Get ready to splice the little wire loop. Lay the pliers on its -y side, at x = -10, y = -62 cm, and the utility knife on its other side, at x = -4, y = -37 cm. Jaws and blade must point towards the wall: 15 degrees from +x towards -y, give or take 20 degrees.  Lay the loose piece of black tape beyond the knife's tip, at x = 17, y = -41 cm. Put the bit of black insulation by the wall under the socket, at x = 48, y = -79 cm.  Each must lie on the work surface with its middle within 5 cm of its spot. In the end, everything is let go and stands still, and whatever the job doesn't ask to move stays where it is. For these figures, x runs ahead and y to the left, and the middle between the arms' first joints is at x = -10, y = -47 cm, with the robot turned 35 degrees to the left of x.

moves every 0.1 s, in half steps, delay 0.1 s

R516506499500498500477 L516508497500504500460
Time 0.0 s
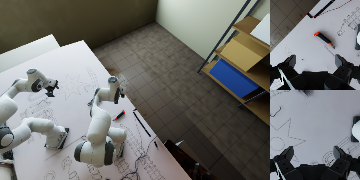C561 R310779393502600498489498401085e296694276 L461778378500600502487502401085e447695258

R532512496500494500477 L533516492500508500460
R573530490500486502478 L573536480498516502460
R609546486498480502493 L610556470498524502475
R643564482498476504500 L643578456496530502489
R661576479496472506500 L659592449496532504500
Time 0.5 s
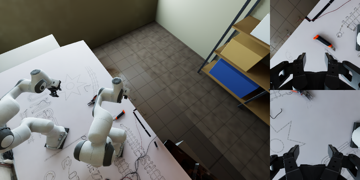C561 R319780392501600499495499400062e297694277 L470781375499600502479502402042e446695259

R669584480496470506500 L660600437494534504500
R671586480494470504500 L658602429494534504500
R669588482494470504500 L649600417492534504500
R669586482492468504500 L644600408492534502500
R673582482492468504500 L634598396492534502500
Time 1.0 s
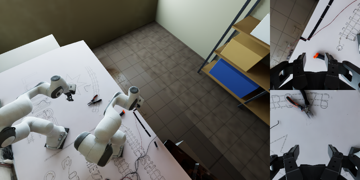C561 R349793387497600500513500401062e301690285 L498796363496600501456499410042e445693264

R679580482492468502500 L627598387492534502500
R683580481490468501500 L617598377492532502500
R684580479490468501500 L612598370492532504500
R680582478490468501500 L604598364490532503500
R679582482492468504500 L600598358490532503500
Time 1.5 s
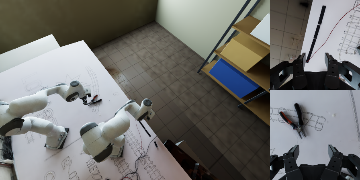C561 R379805381495600499532501405062e311687305 L521811342494600499436495424042e448690273

R679584480492468504500 L599594354488534501500
R682586479492468502500 L601590350488534501500
R686588475490468501500 L605582348486534501500
R686590471490468501500 L609578344486532501500
R686588469490468503500 L613574344486534503500
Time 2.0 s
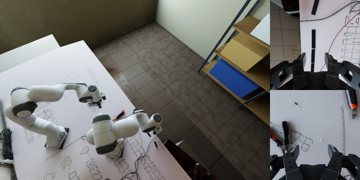C561 R410817376493600498550502414062e323692333 L538825315492600498419492442042e459688284

R680584470492468508500 L615574346486534503500
R678572472493468510500 L607582356484532503500
R680562474497468512500 L598592363482528503500
R670562478499470512500 L568594400484518503500
R657566481499472512500 L544592430486510503500
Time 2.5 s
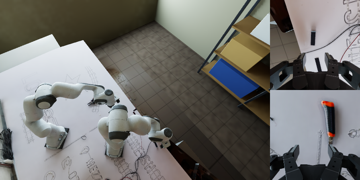C561 R442827368492599493566500425062e342709350 L555836290490599497408490462042e478691299

R611572488499480510500 L522568465490502503500
R570576498500486508500 L511544487494500504500
R534560508502492506500 L508522496
R513538515502494506500 L508510498
R505518514 L508506498
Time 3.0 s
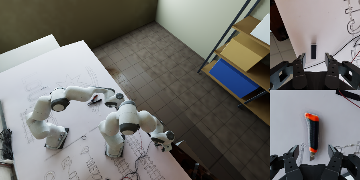C561 R459838364490599491573501432062e357724352 L558845284488599491407486465042e490697309

R503506512 L504506498
R502504508 L502506496
R500506504 L502508496
R500508502 L502506496
R502510500 L502506498
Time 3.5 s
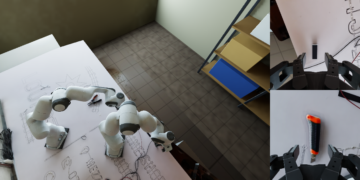C561 R459838366489599492574503433062e358726352 L559846284488599492407486465042e491698309

R502510500 L502504498
R502506502
hold
hold
hold
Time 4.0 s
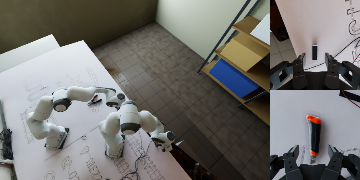C561 R459840366488599492574504433062e359727352 L559846284488599492407486465042e491698309

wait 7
R496514496
R496528496
R494550494
R494568492
R496582492
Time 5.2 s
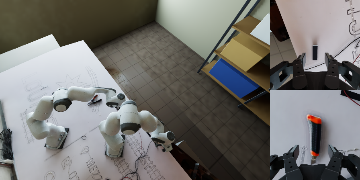C561 R458842366487599492574504433062e360728352 L559846284488599492407486465042e491698309

R498588492
R500584492
R500578494
R502562494
R502550496502498494500
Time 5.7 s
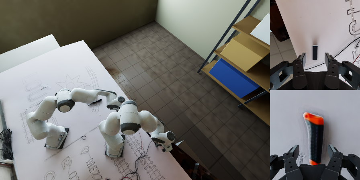C561 R456856364486599491573505432062e363734353 L559846284488599492407486465042e491698309

R504536498502498494500
R506528498502498494500
R504518500502498494460
R504514500502498494460
R504512500500498496460
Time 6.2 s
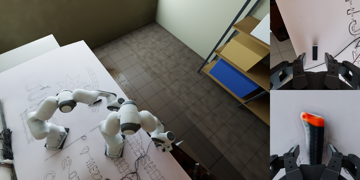C561 R456860364487599492573504432046e364736354 L559846284488599492407486465042e491698309

R504510500500498496460
R504510498500498496462
R504510498500498496462
R504510498500498496462
R504510498
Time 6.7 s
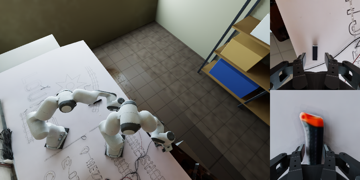C561 R457860364487599492573504432038e363736353 L560846284488599492407486465042e491698309

R504510498
R504510498
R504510498
R504498498
R504486498
R504466498
R502448498
R496434498
R494426498
R488436493
R483452489
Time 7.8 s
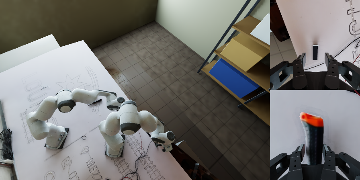C561 R459855366490599494573503432038e363734353 L560846284488599492407486465042e491698309

R481466485496498504490
R479474485494498506490
R481478485494498506490
R485478489496498504490
R490480495
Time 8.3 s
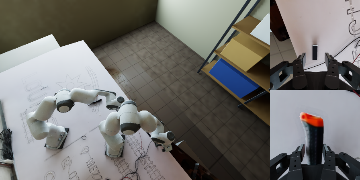C561 R458852364489599493574503433038e362731352 L559846284488599492407486465042e491698309

R494486500
R496494502
hold
R502506500
R504506498
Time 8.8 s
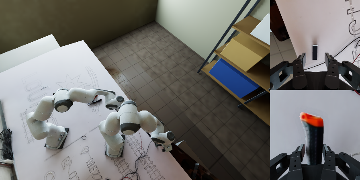C561 R456849364488599492574504433038e360729352 L559846284488599492407486465042e491698309

R504506498
R506504500
R506504500
R506504500
R506504500
R506504500
R494492498
R482480497
R437470488500504496490
R391462484502508496490
R343460471502510496490
R308460463504510496490
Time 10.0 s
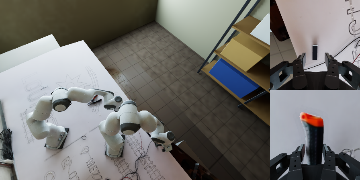C561 R449848362490599491572501431038e355722351 L559846284488599492407486465042e491698309

R293464446506510496490
R288470431506510498490
R297476412506510502490
R308478399506510504490
R328480386506512508490
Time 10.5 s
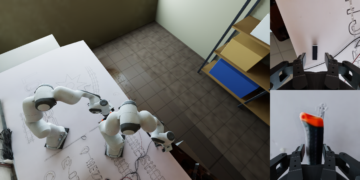C561 R419846350489599491568501427038e341705345 L559846284488599492407486465042e491698309

R343480377507512512490
R366480366509512511490
R382482359512512509490
R407484348514510503490
R423486343516508497490
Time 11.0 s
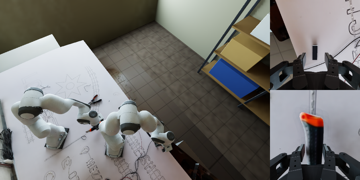C561 R394845324480598491561506421038e332694330 L559846284488599492407486465042e491698309

R445488339519508491490
R460490335521508489490
R477492340519508487490
R491496345517508485490
R503508380511506483490
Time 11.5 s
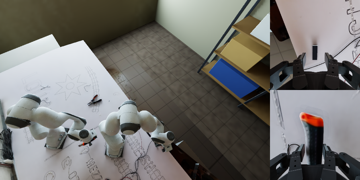C561 R384845290481598500556511418038e330691316 L559846284488599492407486465042e491698309

R509518408505504480490
R513534449497500480490
R511548477491498481490
R504552492489496485490
R496552498491496489490
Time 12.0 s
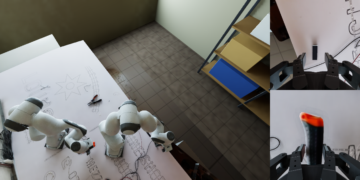C561 R386847276495600505554506416038e332692311 L559846284488599492407486465042e491698309

R494540494492498494490
R497530490494498496490
R499518488496498496490
R501512490
R500508492
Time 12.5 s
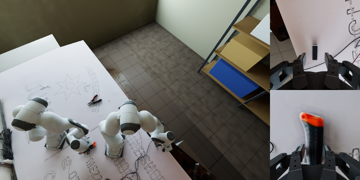C561 R385852277499600501555502416038e338695313 L559846284488599492407486465042e491698309

R500506494
R502506494
R502506494
R500506494
R498506496
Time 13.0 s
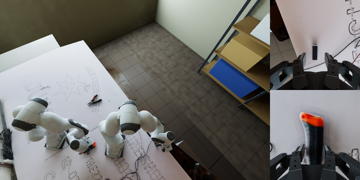C561 R386852276500600501555501417038e339695313 L559846284488599492407486465042e491698309

R500506496
R500504498
hold
R504500500
R504498500
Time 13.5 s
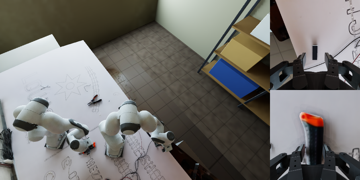C561 R385853276500600500556500417038e340696313 L559846284488599492407486465042e491698309

R504498500
R504498500
hold
hold
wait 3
R498500500500500500531
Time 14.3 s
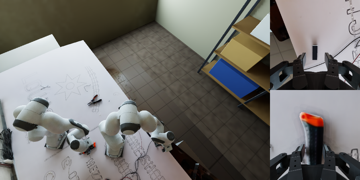C561 R386853276500600500556500417038e340696313 L559846284488599492407486465042e491698309

R498500500500500500531
R498500500500500500531
R498500500500500500524
R498500500500500500511
hold
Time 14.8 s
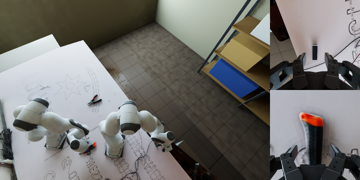C561 R386853276500600500556500417069e340696313 L559846284488599492407486465042e491698309

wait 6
R498484502502500508500
R498470504505500514500
R496444532509498525500
R500422562512494531500
R503426616511488525500
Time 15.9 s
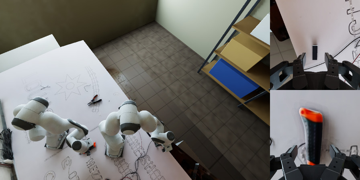C561 R384850275491600500557506418069e338695314 L559846284488599492407486465042e491698309

R503442660507482516500
R503464687504476508500
R499480696502474508500
R505488695500472506500
R515492685498472506500
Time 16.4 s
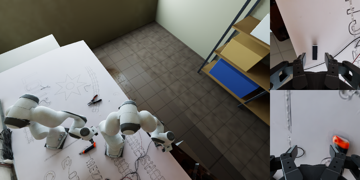C561 R388843302481598500566513426069e328691317 L559846284488599492407486465042e491698309

R532490676496472502460
R546490671496472500460
R558494666496474498460
R565502662496474496471
R569508660498474494487
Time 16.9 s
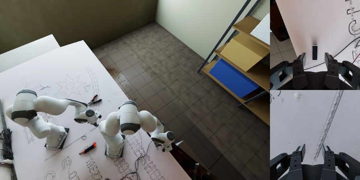C561 R394841336483599498580512441032e327692326 L559846284488599492407486465042e491698309

R571512660499474490500
R571512660500474492500
R573510663500474492500
R575508665500474498500
R577508665500472502500
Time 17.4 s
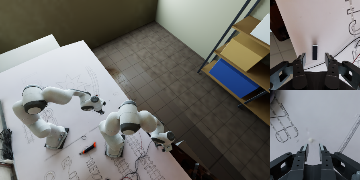C561 R405841367491600497590507456024e332697340 L559846284488599492407486465042e491698309

R576508667498472506500
R580508669498472508500
R577512661498472508500
R575514651500474508500
R561524614500480506500
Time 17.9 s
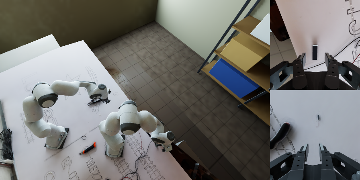C561 R416841397489599496596510473024e339708353 L559846284488599492407486465042e491698309

R549530579500486504500
R536522540500492504500
R525510517
R516496507
R512486505
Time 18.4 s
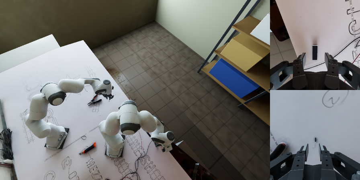C561 R422847410488599494597511480024e345719360 L559846284488599492407486465042e491698309

R508482504
R506484504
R504486504
R502490502
R500494500
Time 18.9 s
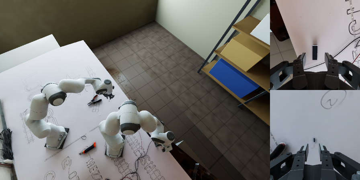C561 R423846410487599495597512481024e346719360 L559846284488599492407486465042e491698309

hold
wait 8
R498514498
R496528496
R494546496
R496560498
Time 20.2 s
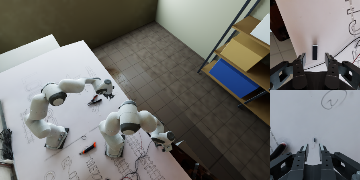C561 R423846410486599495597513481024e346720360 L559846284488599492407486465042e491698309

R502560500500498496500
R506560502
R506554502
R508548502
R508540502
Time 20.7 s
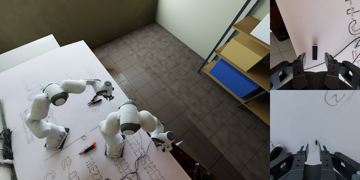C561 R421854409485599494597513481024e348723362 L559846284488599492407486465042e491698309

R508536502
R508534504
R508534504
R508532504
R508532504
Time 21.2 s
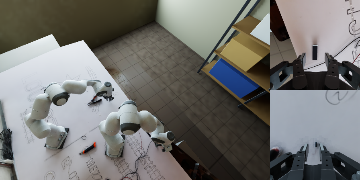C561 R420857409485599494597513481024e348724362 L559846284488599492407486465042e491698309

R510528505
R510524505
R510520505
R510518507
R510518507
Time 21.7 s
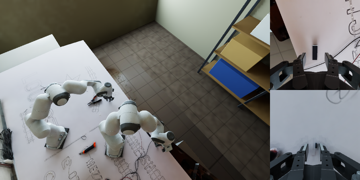C561 R420859409485599493597513481024e349725363 L559846284488599492407486465042e491698309

R510518507
R508516504
R506512502
R504506502
R502502502
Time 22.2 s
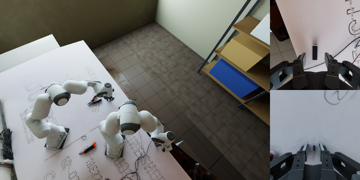C561 R421861409487599494598512481024e349726363 L559846284488599492407486465042e491698309

R502502502
R502502502
R502502502
R502502502
R502502502
R502502502
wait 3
R502502502500500500476
R502502502500500500476
R500502502500500500477
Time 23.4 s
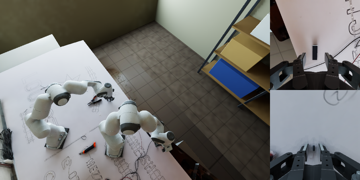C561 R422861409488599495598511481015e349726363 L559846284488599492407486465042e491698309

R494502500498500502492
R494502500
R494502500
R494502500
R494502500
R494502500
R494502500
R494502500
R494490500
R494478500
R494458500
R494438500
R492426498
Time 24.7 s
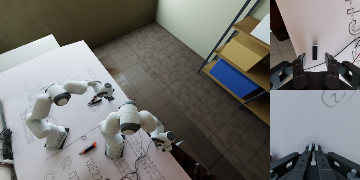C561 R423860410488599496598511482004e349726363 L559846284488599492407486465042e491698309

R488418491
R485428487
R483442483496500504496
R483456479494500504496
R483466475494500504496
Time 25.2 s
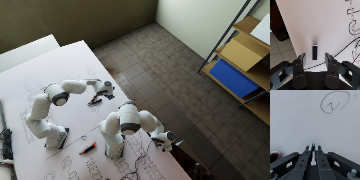C561 R424854413489599498598511482004e348723362 L559846284488599492407486465042e491698309

R481470475494500504496
R483470475494500504496
R485470477494500502496
R487474481
R491482487
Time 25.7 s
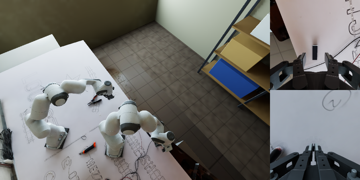C561 R423851411487599496598512482004e348722361 L559846284488599492407486465042e491698309

R492494494
R496502500
R500508502
R504508504
R508508504
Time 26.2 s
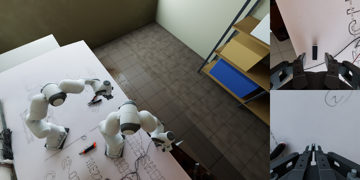C561 R421849409487599495598512482004e346719360 L559846284488599492407486465042e491698309

R510506503
R510506503
R510506505
R508506504
R508506506
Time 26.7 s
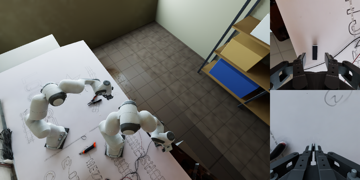C561 R421849409487599495598512481004e346719360 L559846284488599492407486465042e491698309

R508506506
R506488506
R502468504
R476434505
R446404503
R388400501500504502496
R336406494
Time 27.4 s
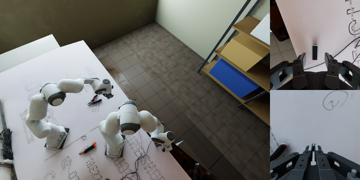C561 R421844412489599495598510482004e344716359 L559846284488599492407486465042e491698309

R294430486498504504496
R277452481
R277470479500504502496
R281478477500504500496
R287482478500504500496
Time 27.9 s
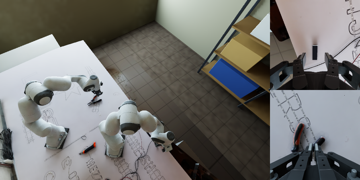C561 R389835415488599493597510479004e328702353 L559846284488599492407486465042e491698309

R289482478500504500496
R293480478498504500496
R295480478
R297480478498504500496
R301480478498504500496
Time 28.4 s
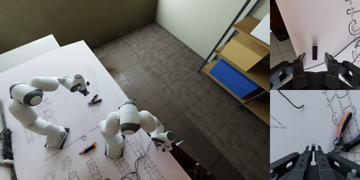C561 R352835415488599490597509476004e315695346 L559846284488599492407486465042e491698309

R303482478496504502496
R307482479496504502496
R309484479496504502496
R309486477496504502496
R309486473496506504496
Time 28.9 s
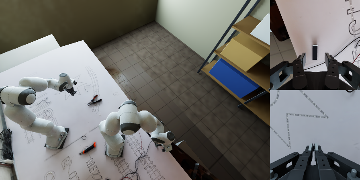C561 R316835416488598486596508474004e306691342 L559846284488599492407486465042e491698309

R309486469494506506496
R312486457492506506496
R317486447492506506496
R320486431490506505496
R324486420488506505496
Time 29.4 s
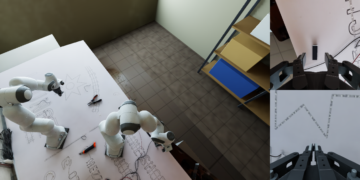C561 R280835414487598482595508471004e298691341 L559846284488599492407486465042e491698309

R331486406486506505496
R338486396484506507496
R347486383484506507496
R353486375482506505496
R364486364482506505496
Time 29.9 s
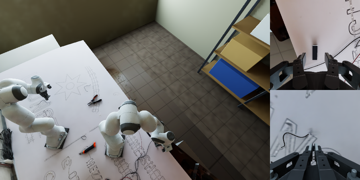C561 R244835398483595474594508468004e290691339 L559846284488599492407486465042e491698309

R370488356482506505496
R383488345482506505496
R393488339482506505496
R408488332482506505496
R420488329482504505496
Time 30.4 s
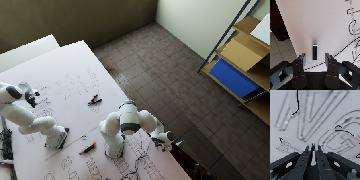C561 R220834375479591464593507465004e284691336 L559846284488599492407486465042e491698309

R434490324482504505496
R446490321484504503496
R461492317484506503496
R473492316484506503496
R489498317486506503496
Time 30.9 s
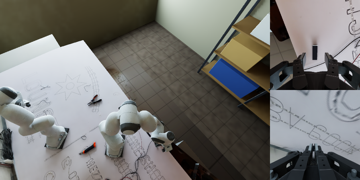C561 R202834338475583450592505461004e279690329 L559846284488599492407486465042e491698309

R501502320486504505496
R517510321488502507496
R526516323488502507496
R542524328488502507496
R550530331488500505496
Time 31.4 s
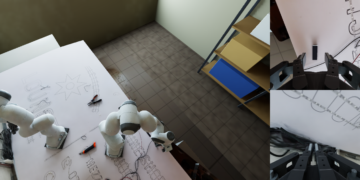C561 R200835302470574440590502457004e275690322 L559846284488599492407486465042e491698309

R562534333490500505496
R570540334490500503496
R582544336492500502496
R594546339
R592548359498500498496
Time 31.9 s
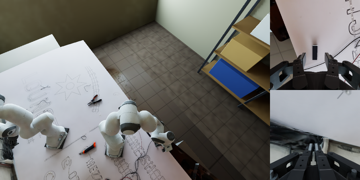C561 R208839273467568435590502456004e271691318 L559846284488599492407486465042e491698309

R589548379
R571550416
R549552447
R525548477
R510544493
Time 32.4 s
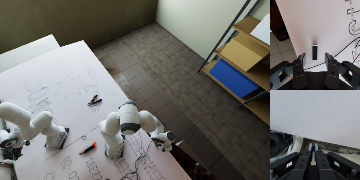C561 R222846252468568434590500456004e261696318 L559846284488599492407486465042e491698309

R504536500
R502530502
R502522500
R502514500
R502508500
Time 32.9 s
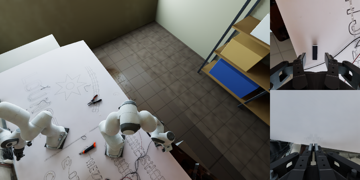C561 R222851252469568434590499456004e254700320 L559846284488599492407486465042e491698309

R502506500
R502506500
R502506500
R504506500
R504504502
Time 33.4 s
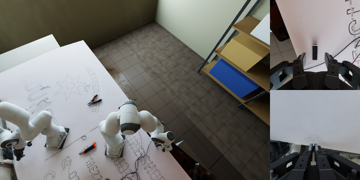C561 R222851251468568434590500456004e253701320 L559846284488599492407486465042e491698309

R502504502
hold
hold
hold
hold
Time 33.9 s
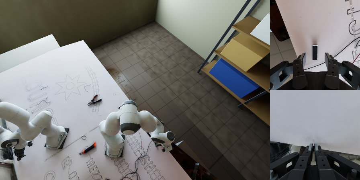C561 R223852252468569435590500456004e253701321 L559846284488599492407486465042e491698309

hold
R498498500498502500522
R498498500498502500522
R498498500498502500522
R498498500498500500510
hold
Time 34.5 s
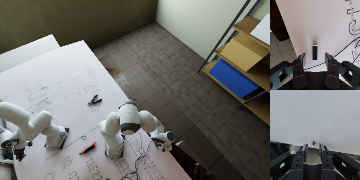C561 R223852252468569435590500456026e253702321 L559846284488599492407486465042e491698309

hold
hold
hold
hold
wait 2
R502484500
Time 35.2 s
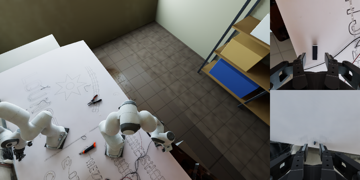C561 R222852252467568435589500455026e253701321 L559846284488599492407486465042e491698309

R502470504500500498500
R495444522504500496500
R487422545510500497500
R486424563518500497500
R489434578524500499500
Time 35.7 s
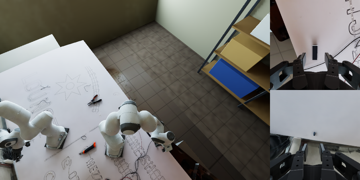C561 R220845250470565431590495456026e258699321 L559846284488599492407486465042e491698309

R504462568526500502500
R513482553522500503500
R518494537516500503500
R517498525510500503500
R513500521508500502500
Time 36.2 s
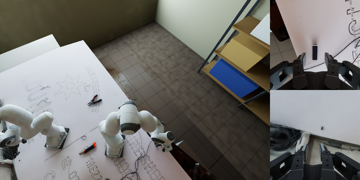C561 R218839257470570436589498455026e274690311 L559846284488599492407486465042e491698309

R511500517508500502500
R505498516508500502500
R501494514506500502500
R495494510506500504500
R496494506
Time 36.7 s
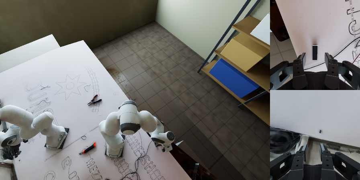C561 R220839259470572437589498455026e276689309 L559846284488599492407486465042e491698309

R496496502
hold
hold
hold
hold
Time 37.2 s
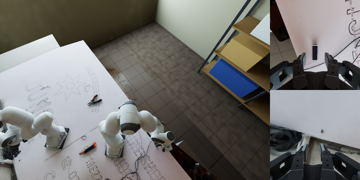C561 R220838260469573439590501456026e279689306 L559846284488599492407486465042e492699309

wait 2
L498518496
L498534494
L497558490500502498500
L501576488
L501586486
L501588484
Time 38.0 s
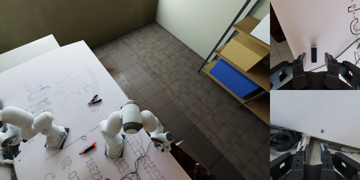C561 R219838260469572439589501455026e279689306 L558852283487599491407485467042e496701311

L503576486
L507562490
L508542494
L510528497504498494500
L512514499504498494460
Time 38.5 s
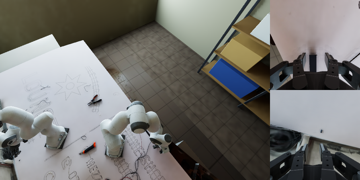C561 R220838259469572438589500455026e279689306 L556865281486598490407483468042e505709313

R496500502 L512506501504498494460
R496500502 L512500501504498494461
R496498502 L506502498504498494475
R496498502 L504502498504498494482
R496498500 L504502498504498494482
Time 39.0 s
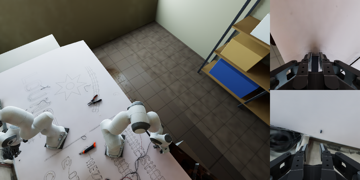C561 R220839259469572438590500456026e278689307 L557866281486599491407484468017e506710313

R496498500 L504502498504498496482
L504502498
L504502498
L504502498
L504502498
L504490498
L504478498
L504458498
L504438498
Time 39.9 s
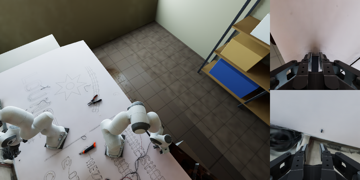C561 R220838259469572438590500456026e278689307 L557866281487599492406485468017e506709312

L502426500
L496420508
L487436515
L481454517
L475470517
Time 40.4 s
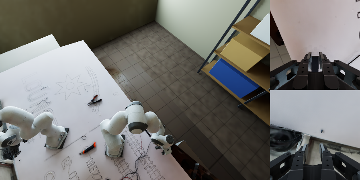C561 R220838259469572438590500455026e278689307 L561858279489599491407487466017e502706311

L473478512
L473480512
L475480513
L479480513
L487482511
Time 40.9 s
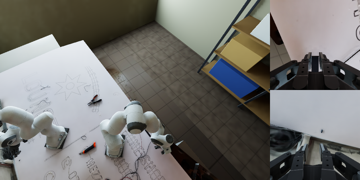C561 R220838259469572438590500455026e278689307 L559857280488599491407486467017e500705311

L494488506
L498494500
hold
L502504496
L504506496
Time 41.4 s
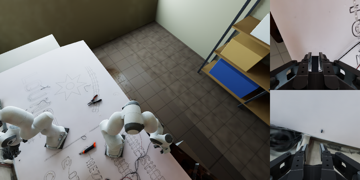C561 R220838259469572438590500456026e278689307 L557854281488599493407487467017e497702310

L504506496
L504506496
L504506496
L504506496
L504506496
L504506496
L504486498
L502468500498498500490
L491430523500492500490
L477392551502486500490
L452380603508474498490
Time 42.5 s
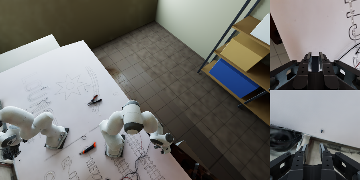C561 R220838259469572438590500456026e278689307 L557851280487598488408484464017e494700309

L421384646516466499490
L393412678522458499490
L379434687524454501490
L375458683522450501490
L379474679520450503490
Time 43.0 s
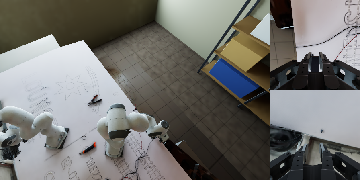C561 R220838259469572438590500456026e278689307 L547835303489599487420484443017e474690299

L384484675518448503490
L386490670514448503490
L386492666512448503490
L384492664512448503490
L376492659514450503490
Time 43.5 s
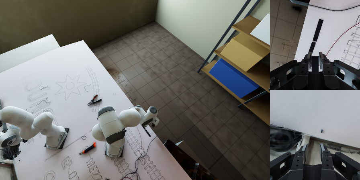C561 R220838259469572438590500455026e278689307 L528834333491599489444486418017e465688295

L369492655516450503490
L357490642516450503490
L350490631518448505490
L339490617518448505490
L333490606518446505490
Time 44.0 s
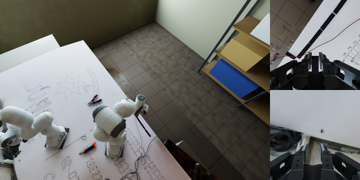C561 R220838259469572438590500455026e278689307 L505834360493599489474488404017e462687300

L324490590516444505490
L319490576516444507490
L314488557516444507490
L311488543514444507490
L308488525514444507490
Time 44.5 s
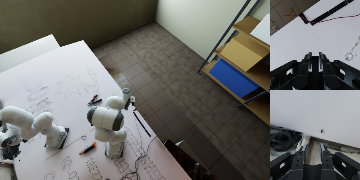C561 R220838259469572438590500455026e278689307 L473834376496599491508491401017e457687304

L307488513514444509490
L308488495514444509490
L313488481512444509490
L316486463512446507490
L321486449512446507490
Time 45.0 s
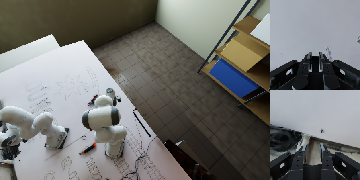C561 R220838259469572438590500455026e278689307 L438834378497600492542494409017e451687304

L326486432512446509490
L330486420512446509490
L341486405510446509490
L350486395510446507490
L361486382510446507490
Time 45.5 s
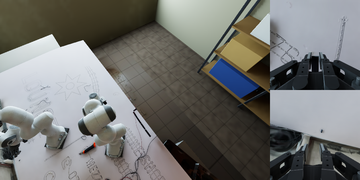C561 R220838259469572438590500455026e278689307 L405834365498600494571497429017e446687301

L369486372510446507490
L384486359508448506490
L394486352508450506490
L409486344508450506490
L421486339508450508490
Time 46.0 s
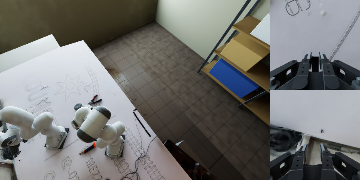C561 R220838259469572438590500455026e278689307 L379834337500600495593498463017e443687294

L436488334508450508490
L446488331508452508490
L456488329508452506490
L462488327506452506490
L456486329506450506490
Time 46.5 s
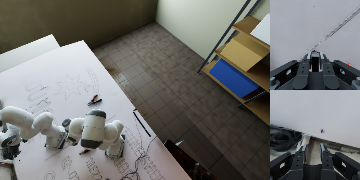C561 R219838259469572438590500455026e278689307 L368834308501600497600499493017e443687289

L444484330504450506490
L426486333502450506490
L413492337502450504490
L403506336498450500490
L396520334494450496490
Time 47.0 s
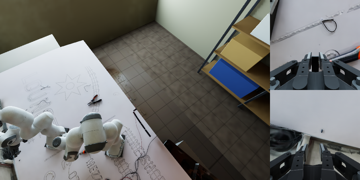C561 R219838259469572438590500455026e278689307 L358831278497600504596502527017e440688285

L393538341490454491490
L395552348487458489490
L421580385487470489490
L447600421489482489490
L472602458492492492490
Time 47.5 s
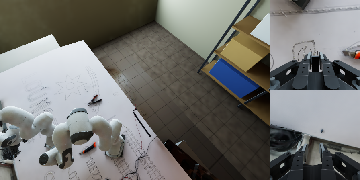C561 R219838259469572438590500455026e278689307 L341836253497600502584501554017e417695295

L485592477496498494490
L487566483
L485544485
L485526485
L485516485
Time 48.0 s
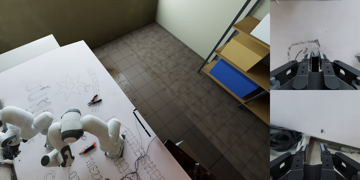C561 R219838259469572438590500455026e278689307 L340851251502600501583498555017e402704298

L485510487
L487506487
L487506487
L487504487
L489504487
L489504487
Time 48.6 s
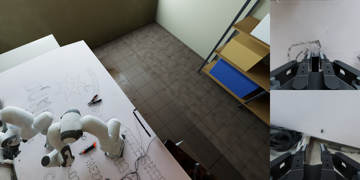C561 R219838259469572438590500455026e278689307 L340852250501600502583498555017e400705298

L491506489
L494504492
L496504496
hold
hold
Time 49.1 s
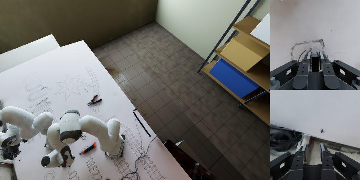C561 R219838259469572438590500455026e278689307 L339853249500600500583500555017e399706297

hold
hold
hold
L500498502500500500529
L500498502500500500529
L500498502500500500529
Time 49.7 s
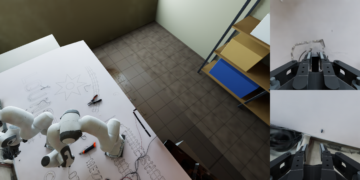C561 R219838259469572438590500455026e278689307 L339853249500600500583500555022e399706298

L500498502500500500519
L502498502500500500507
L502498502
L502498502
L502498502
L502498502
L502498502
L502498502
L502498502
L502480502
L502464502
L511424515500504500500
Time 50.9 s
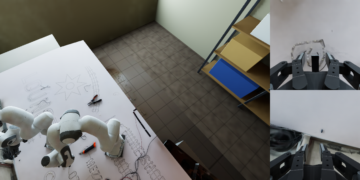C561 R219838259469572438590500455026e278689307 L338852249500600500583500555046e402704298

L522388527500506500500
L552382569502514500500
L582392607506522500500
L610426647510530501500
L626456670512534501500
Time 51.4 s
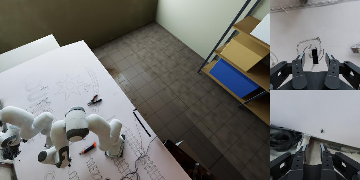C561 R220838259469572438590500455026e278689307 L342835255500600494590502544046e417696297

L624478680512538503500
L616486681512540507500
L600490680510540507539
L588490679508540506539
L570490680506540506537
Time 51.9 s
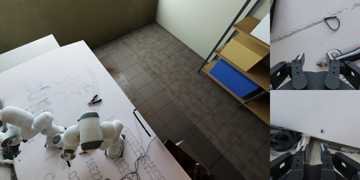C561 R220838259469572438590500455026e278689307 L359834284500600497598501521054e438688286

L556492678502542504525
L542494677500542504513
L532496676498542504500
L524498676498540504500
L522500674496538502500
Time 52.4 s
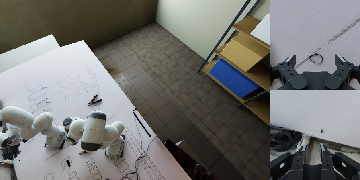C561 R220838259469572438590500455026e278689307 L368832321496600499599504488085e443687288

L514504669494538502500
L504508669492538502500
L498514668490538501500
L496518668488540499500
L496522668488542499500
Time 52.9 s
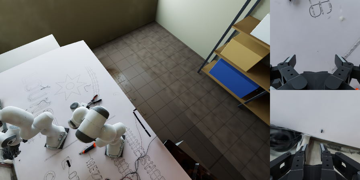C561 R220838259469572438590500455026e278689307 L373830352494600501594506466085e440688298

L496522668486544499500
L496522668486544499500
L496520670486544499500
L495524660488540499500
L495530652488538499500
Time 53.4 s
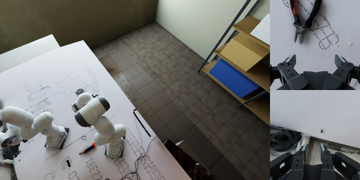C561 R220838259469572438590500455026e278689307 L375830384492600500580506441085e436692318

L492542610490528497500
L488552573490518497500
L486544533492510498500
L485532509492504498500
L488516501
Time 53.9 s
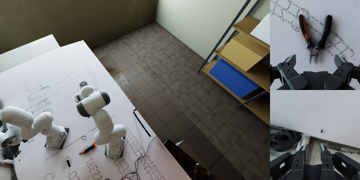C561 R220838259469572438590500455026e278689307 L375836402492600498570504429085e433698332

L492504500
L492502500
L494502498
L494502498
L494504498
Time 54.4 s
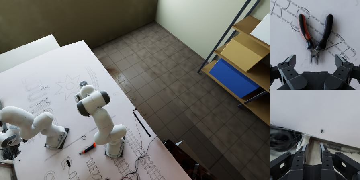C561 R220838259469572438590500455026e278689307 L375837402492600497570503428085e432699334

L492504498
L494504498
L496504498
hold
hold
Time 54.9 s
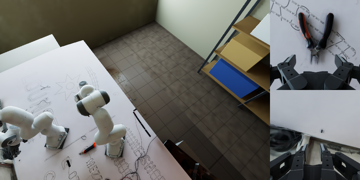C561 R220838259469572438590500455026e278689307 L374838402493600496570502428085e432700334

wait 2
L502514500500502500500
L502532500500504500500
L504554500500506500500
L502568502502506500500
L502560506502506502500
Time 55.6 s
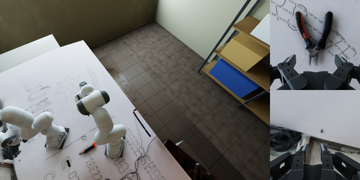C561 R220838259469572438590500455026e278689307 L374841401493600495569500427085e431701336

L500556508
L499546510
L497538512
L497532510
L497528510
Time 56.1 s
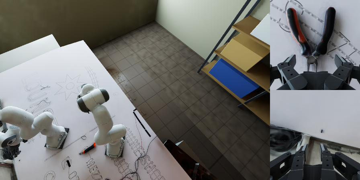C561 R220838259469572438590500455026e278689307 L374850401493600493567500426085e429705342

L499524510
L499522510
L499518510
L499518510
L499518510
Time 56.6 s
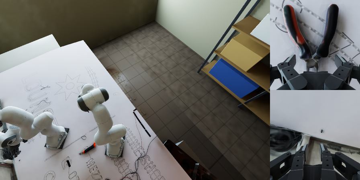C561 R220838259469572438590500455026e278689307 L374854400493600493567500426085e428708344

L501514510
L501510510
L501506510
L501504512
L501502512
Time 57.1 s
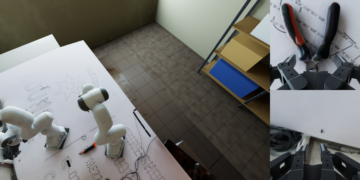C561 R220838259469572438590500455026e278689307 L374856401493600494567500426085e427709345

L502502508
L502502504
hold
hold
hold
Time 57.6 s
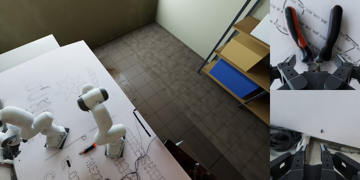C561 R220838259469572438590500455026e278689307 L374856402492600496567502426085e427709345

hold
hold
L502500498500502500460
L502500498500502500460
L500500498500500500460
L500500498500500500460
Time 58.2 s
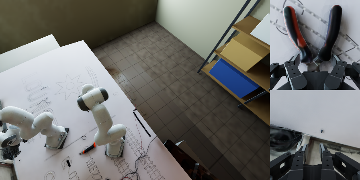C561 R220838259469572438590500455026e278689307 L374856402492600496566502425056e427709345

L500500498500500500460
L500502498500500500460
L500500498500500500460
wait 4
L500488498
L500476498
L500458498
L500438498
L500424498
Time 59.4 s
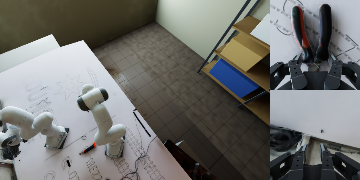C561 R220838259469572438590500455026e278689307 L374856402492600496566502425056e427709345

L502414496
L504426492
L507440488
L507458486
L507468484
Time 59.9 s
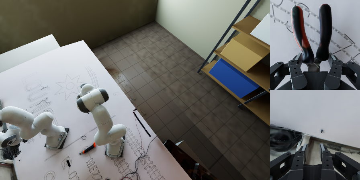C561 R220838259469572438590500455026e278689307 L373849404493600498567503426056e428705341

L507470484
L505470486
L505470490
L504474494
L506484498
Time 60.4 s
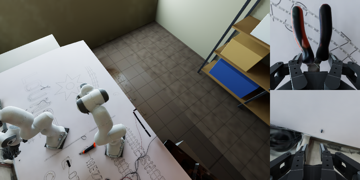C561 R220838259469572438590500455026e278689307 L373846402493600496567502425056e429704339

L504494498
L502504500
L498508500
L496508502
L496508504
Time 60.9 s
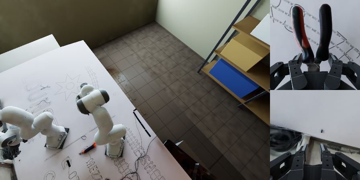C561 R220838259469572438590500455026e278689307 L374844401493600496566502425056e430702338

L496506506
L496506506
L496506506
L496506506
L496506506
L492494496
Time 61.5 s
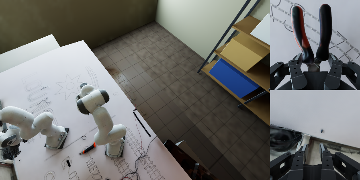C561 R220838259469572438590500455026e278689307 L374844401493600496566502425056e430702337

L487482485
L471474446502504498490
L459466407502508496490
L448462365502512494490
L444460332504514492490
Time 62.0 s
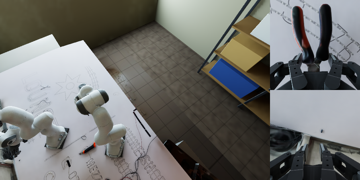C561 R220838259469572438590500455026e278689307 L369844395493600494566501425056e429701335

L447462319506516492490
L451466317508516492490
L458474321510516493490
L462480327510516493490
L462488333512516493490
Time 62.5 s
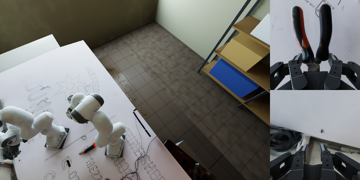C561 R220838259469572438590500455026e278689307 L356841363496600494561497421056e425696323

L461492337512516495490
L463502350512516495490
L466510360510514497490
L480524401510512497490
L490540437508508498490
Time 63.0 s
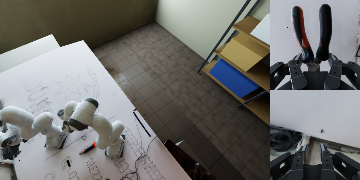C561 R220838259469572438590500455026e278689307 L346843332500600497554497416056e421695314

L498552474506506500490
L502562498504506500490
L504558506
L502548506
L496534504
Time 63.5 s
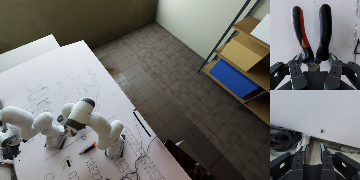C561 R220838259469572438590500455026e278689307 L346850326500600498553498415056e415698315

L490522501
L488512501
L490506501506502502490
L492504502506502502490
L492504504
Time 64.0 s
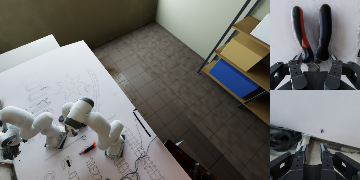C561 R220838259469572438590500455026e278689307 L346854326500600498553498415056e413700317

L494504502
L494504502
L496504500
L496504500
L496502500
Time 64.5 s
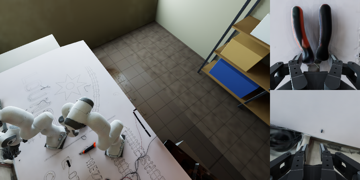C561 R220838259469572438590500455026e278689307 L346854326500600500552500415056e412700316

hold
hold
hold
hold
hold
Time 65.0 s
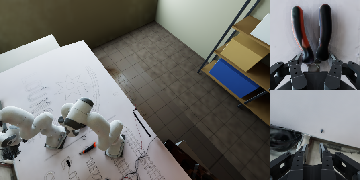C561 R220838259469572438590500455026e278689307 L345854327500600500552500414056e412700316

hold
L502500500500500498523
L502500500500500498523
L502500500500500498523
L502500500500500498516
L504502500
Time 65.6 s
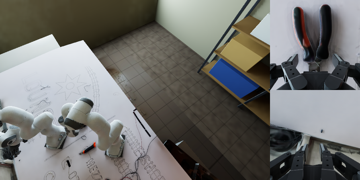C561 R220838259469572438590500455026e278689307 L345854327499600500552501414077e412700316

L506502498
L506502498
L504502498
hold
hold
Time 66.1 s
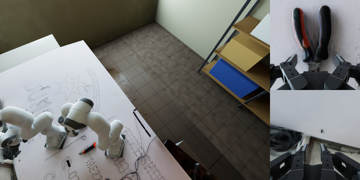C561 R220838259469572438590500455026e278689307 L345854327500600500552500414079e412700316

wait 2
L500486498
L500472498
L504436492
L511402489
L525364475
L544338467
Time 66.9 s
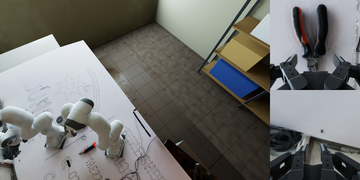C561 R220838259469572438590500455026e278689307 L344849325501600499550499414079e415698313

L565344458
L581358453504496502500
L580394461504496504500
L572426468504496504500
L553458481502496504500
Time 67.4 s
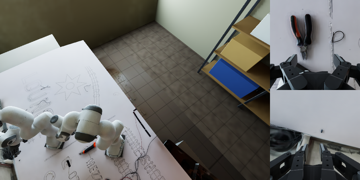C561 R220838259469572438590500455026e278689307 L350824316501600499550499413079e436688296

L539480488
L526494494
L520498495
L518498497
L518498497
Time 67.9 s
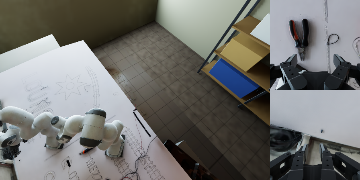C561 R220838259469572438590500455026e278689307 L353822315501600500550500413079e442687290

L516496499
L512494501
L508492502
L504494502
hold
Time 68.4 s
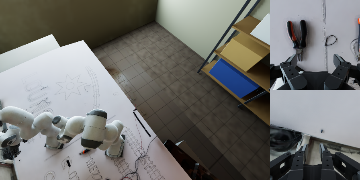C561 R220838259469572438590500455026e278689307 L355822315500600499551499414079e444687289

hold
L496504500
L494504502
L494504502
L494504502
L496504502
L496504502
L496504500
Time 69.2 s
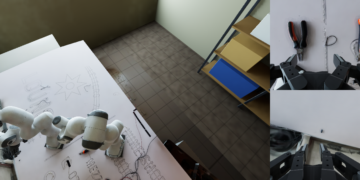C561 R220838259469572438590500455026e278689307 L356821315500600500552500414079e445687288

L496504500
L496504498
L496504498
L496504500
L496504500
L496504500
L496502500
hold
L496498500
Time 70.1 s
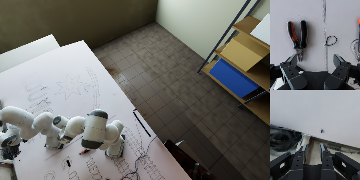C561 R220838259469572438590500455026e278689307 L356822315500600500552500414079e444687288

L496498500
hold
hold
hold
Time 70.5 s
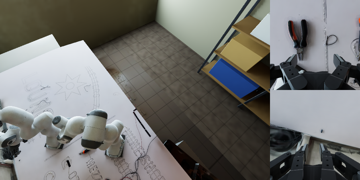C561 R220838259469572438590500455026e278689307 L355821315500600499552500414079e444687289

done
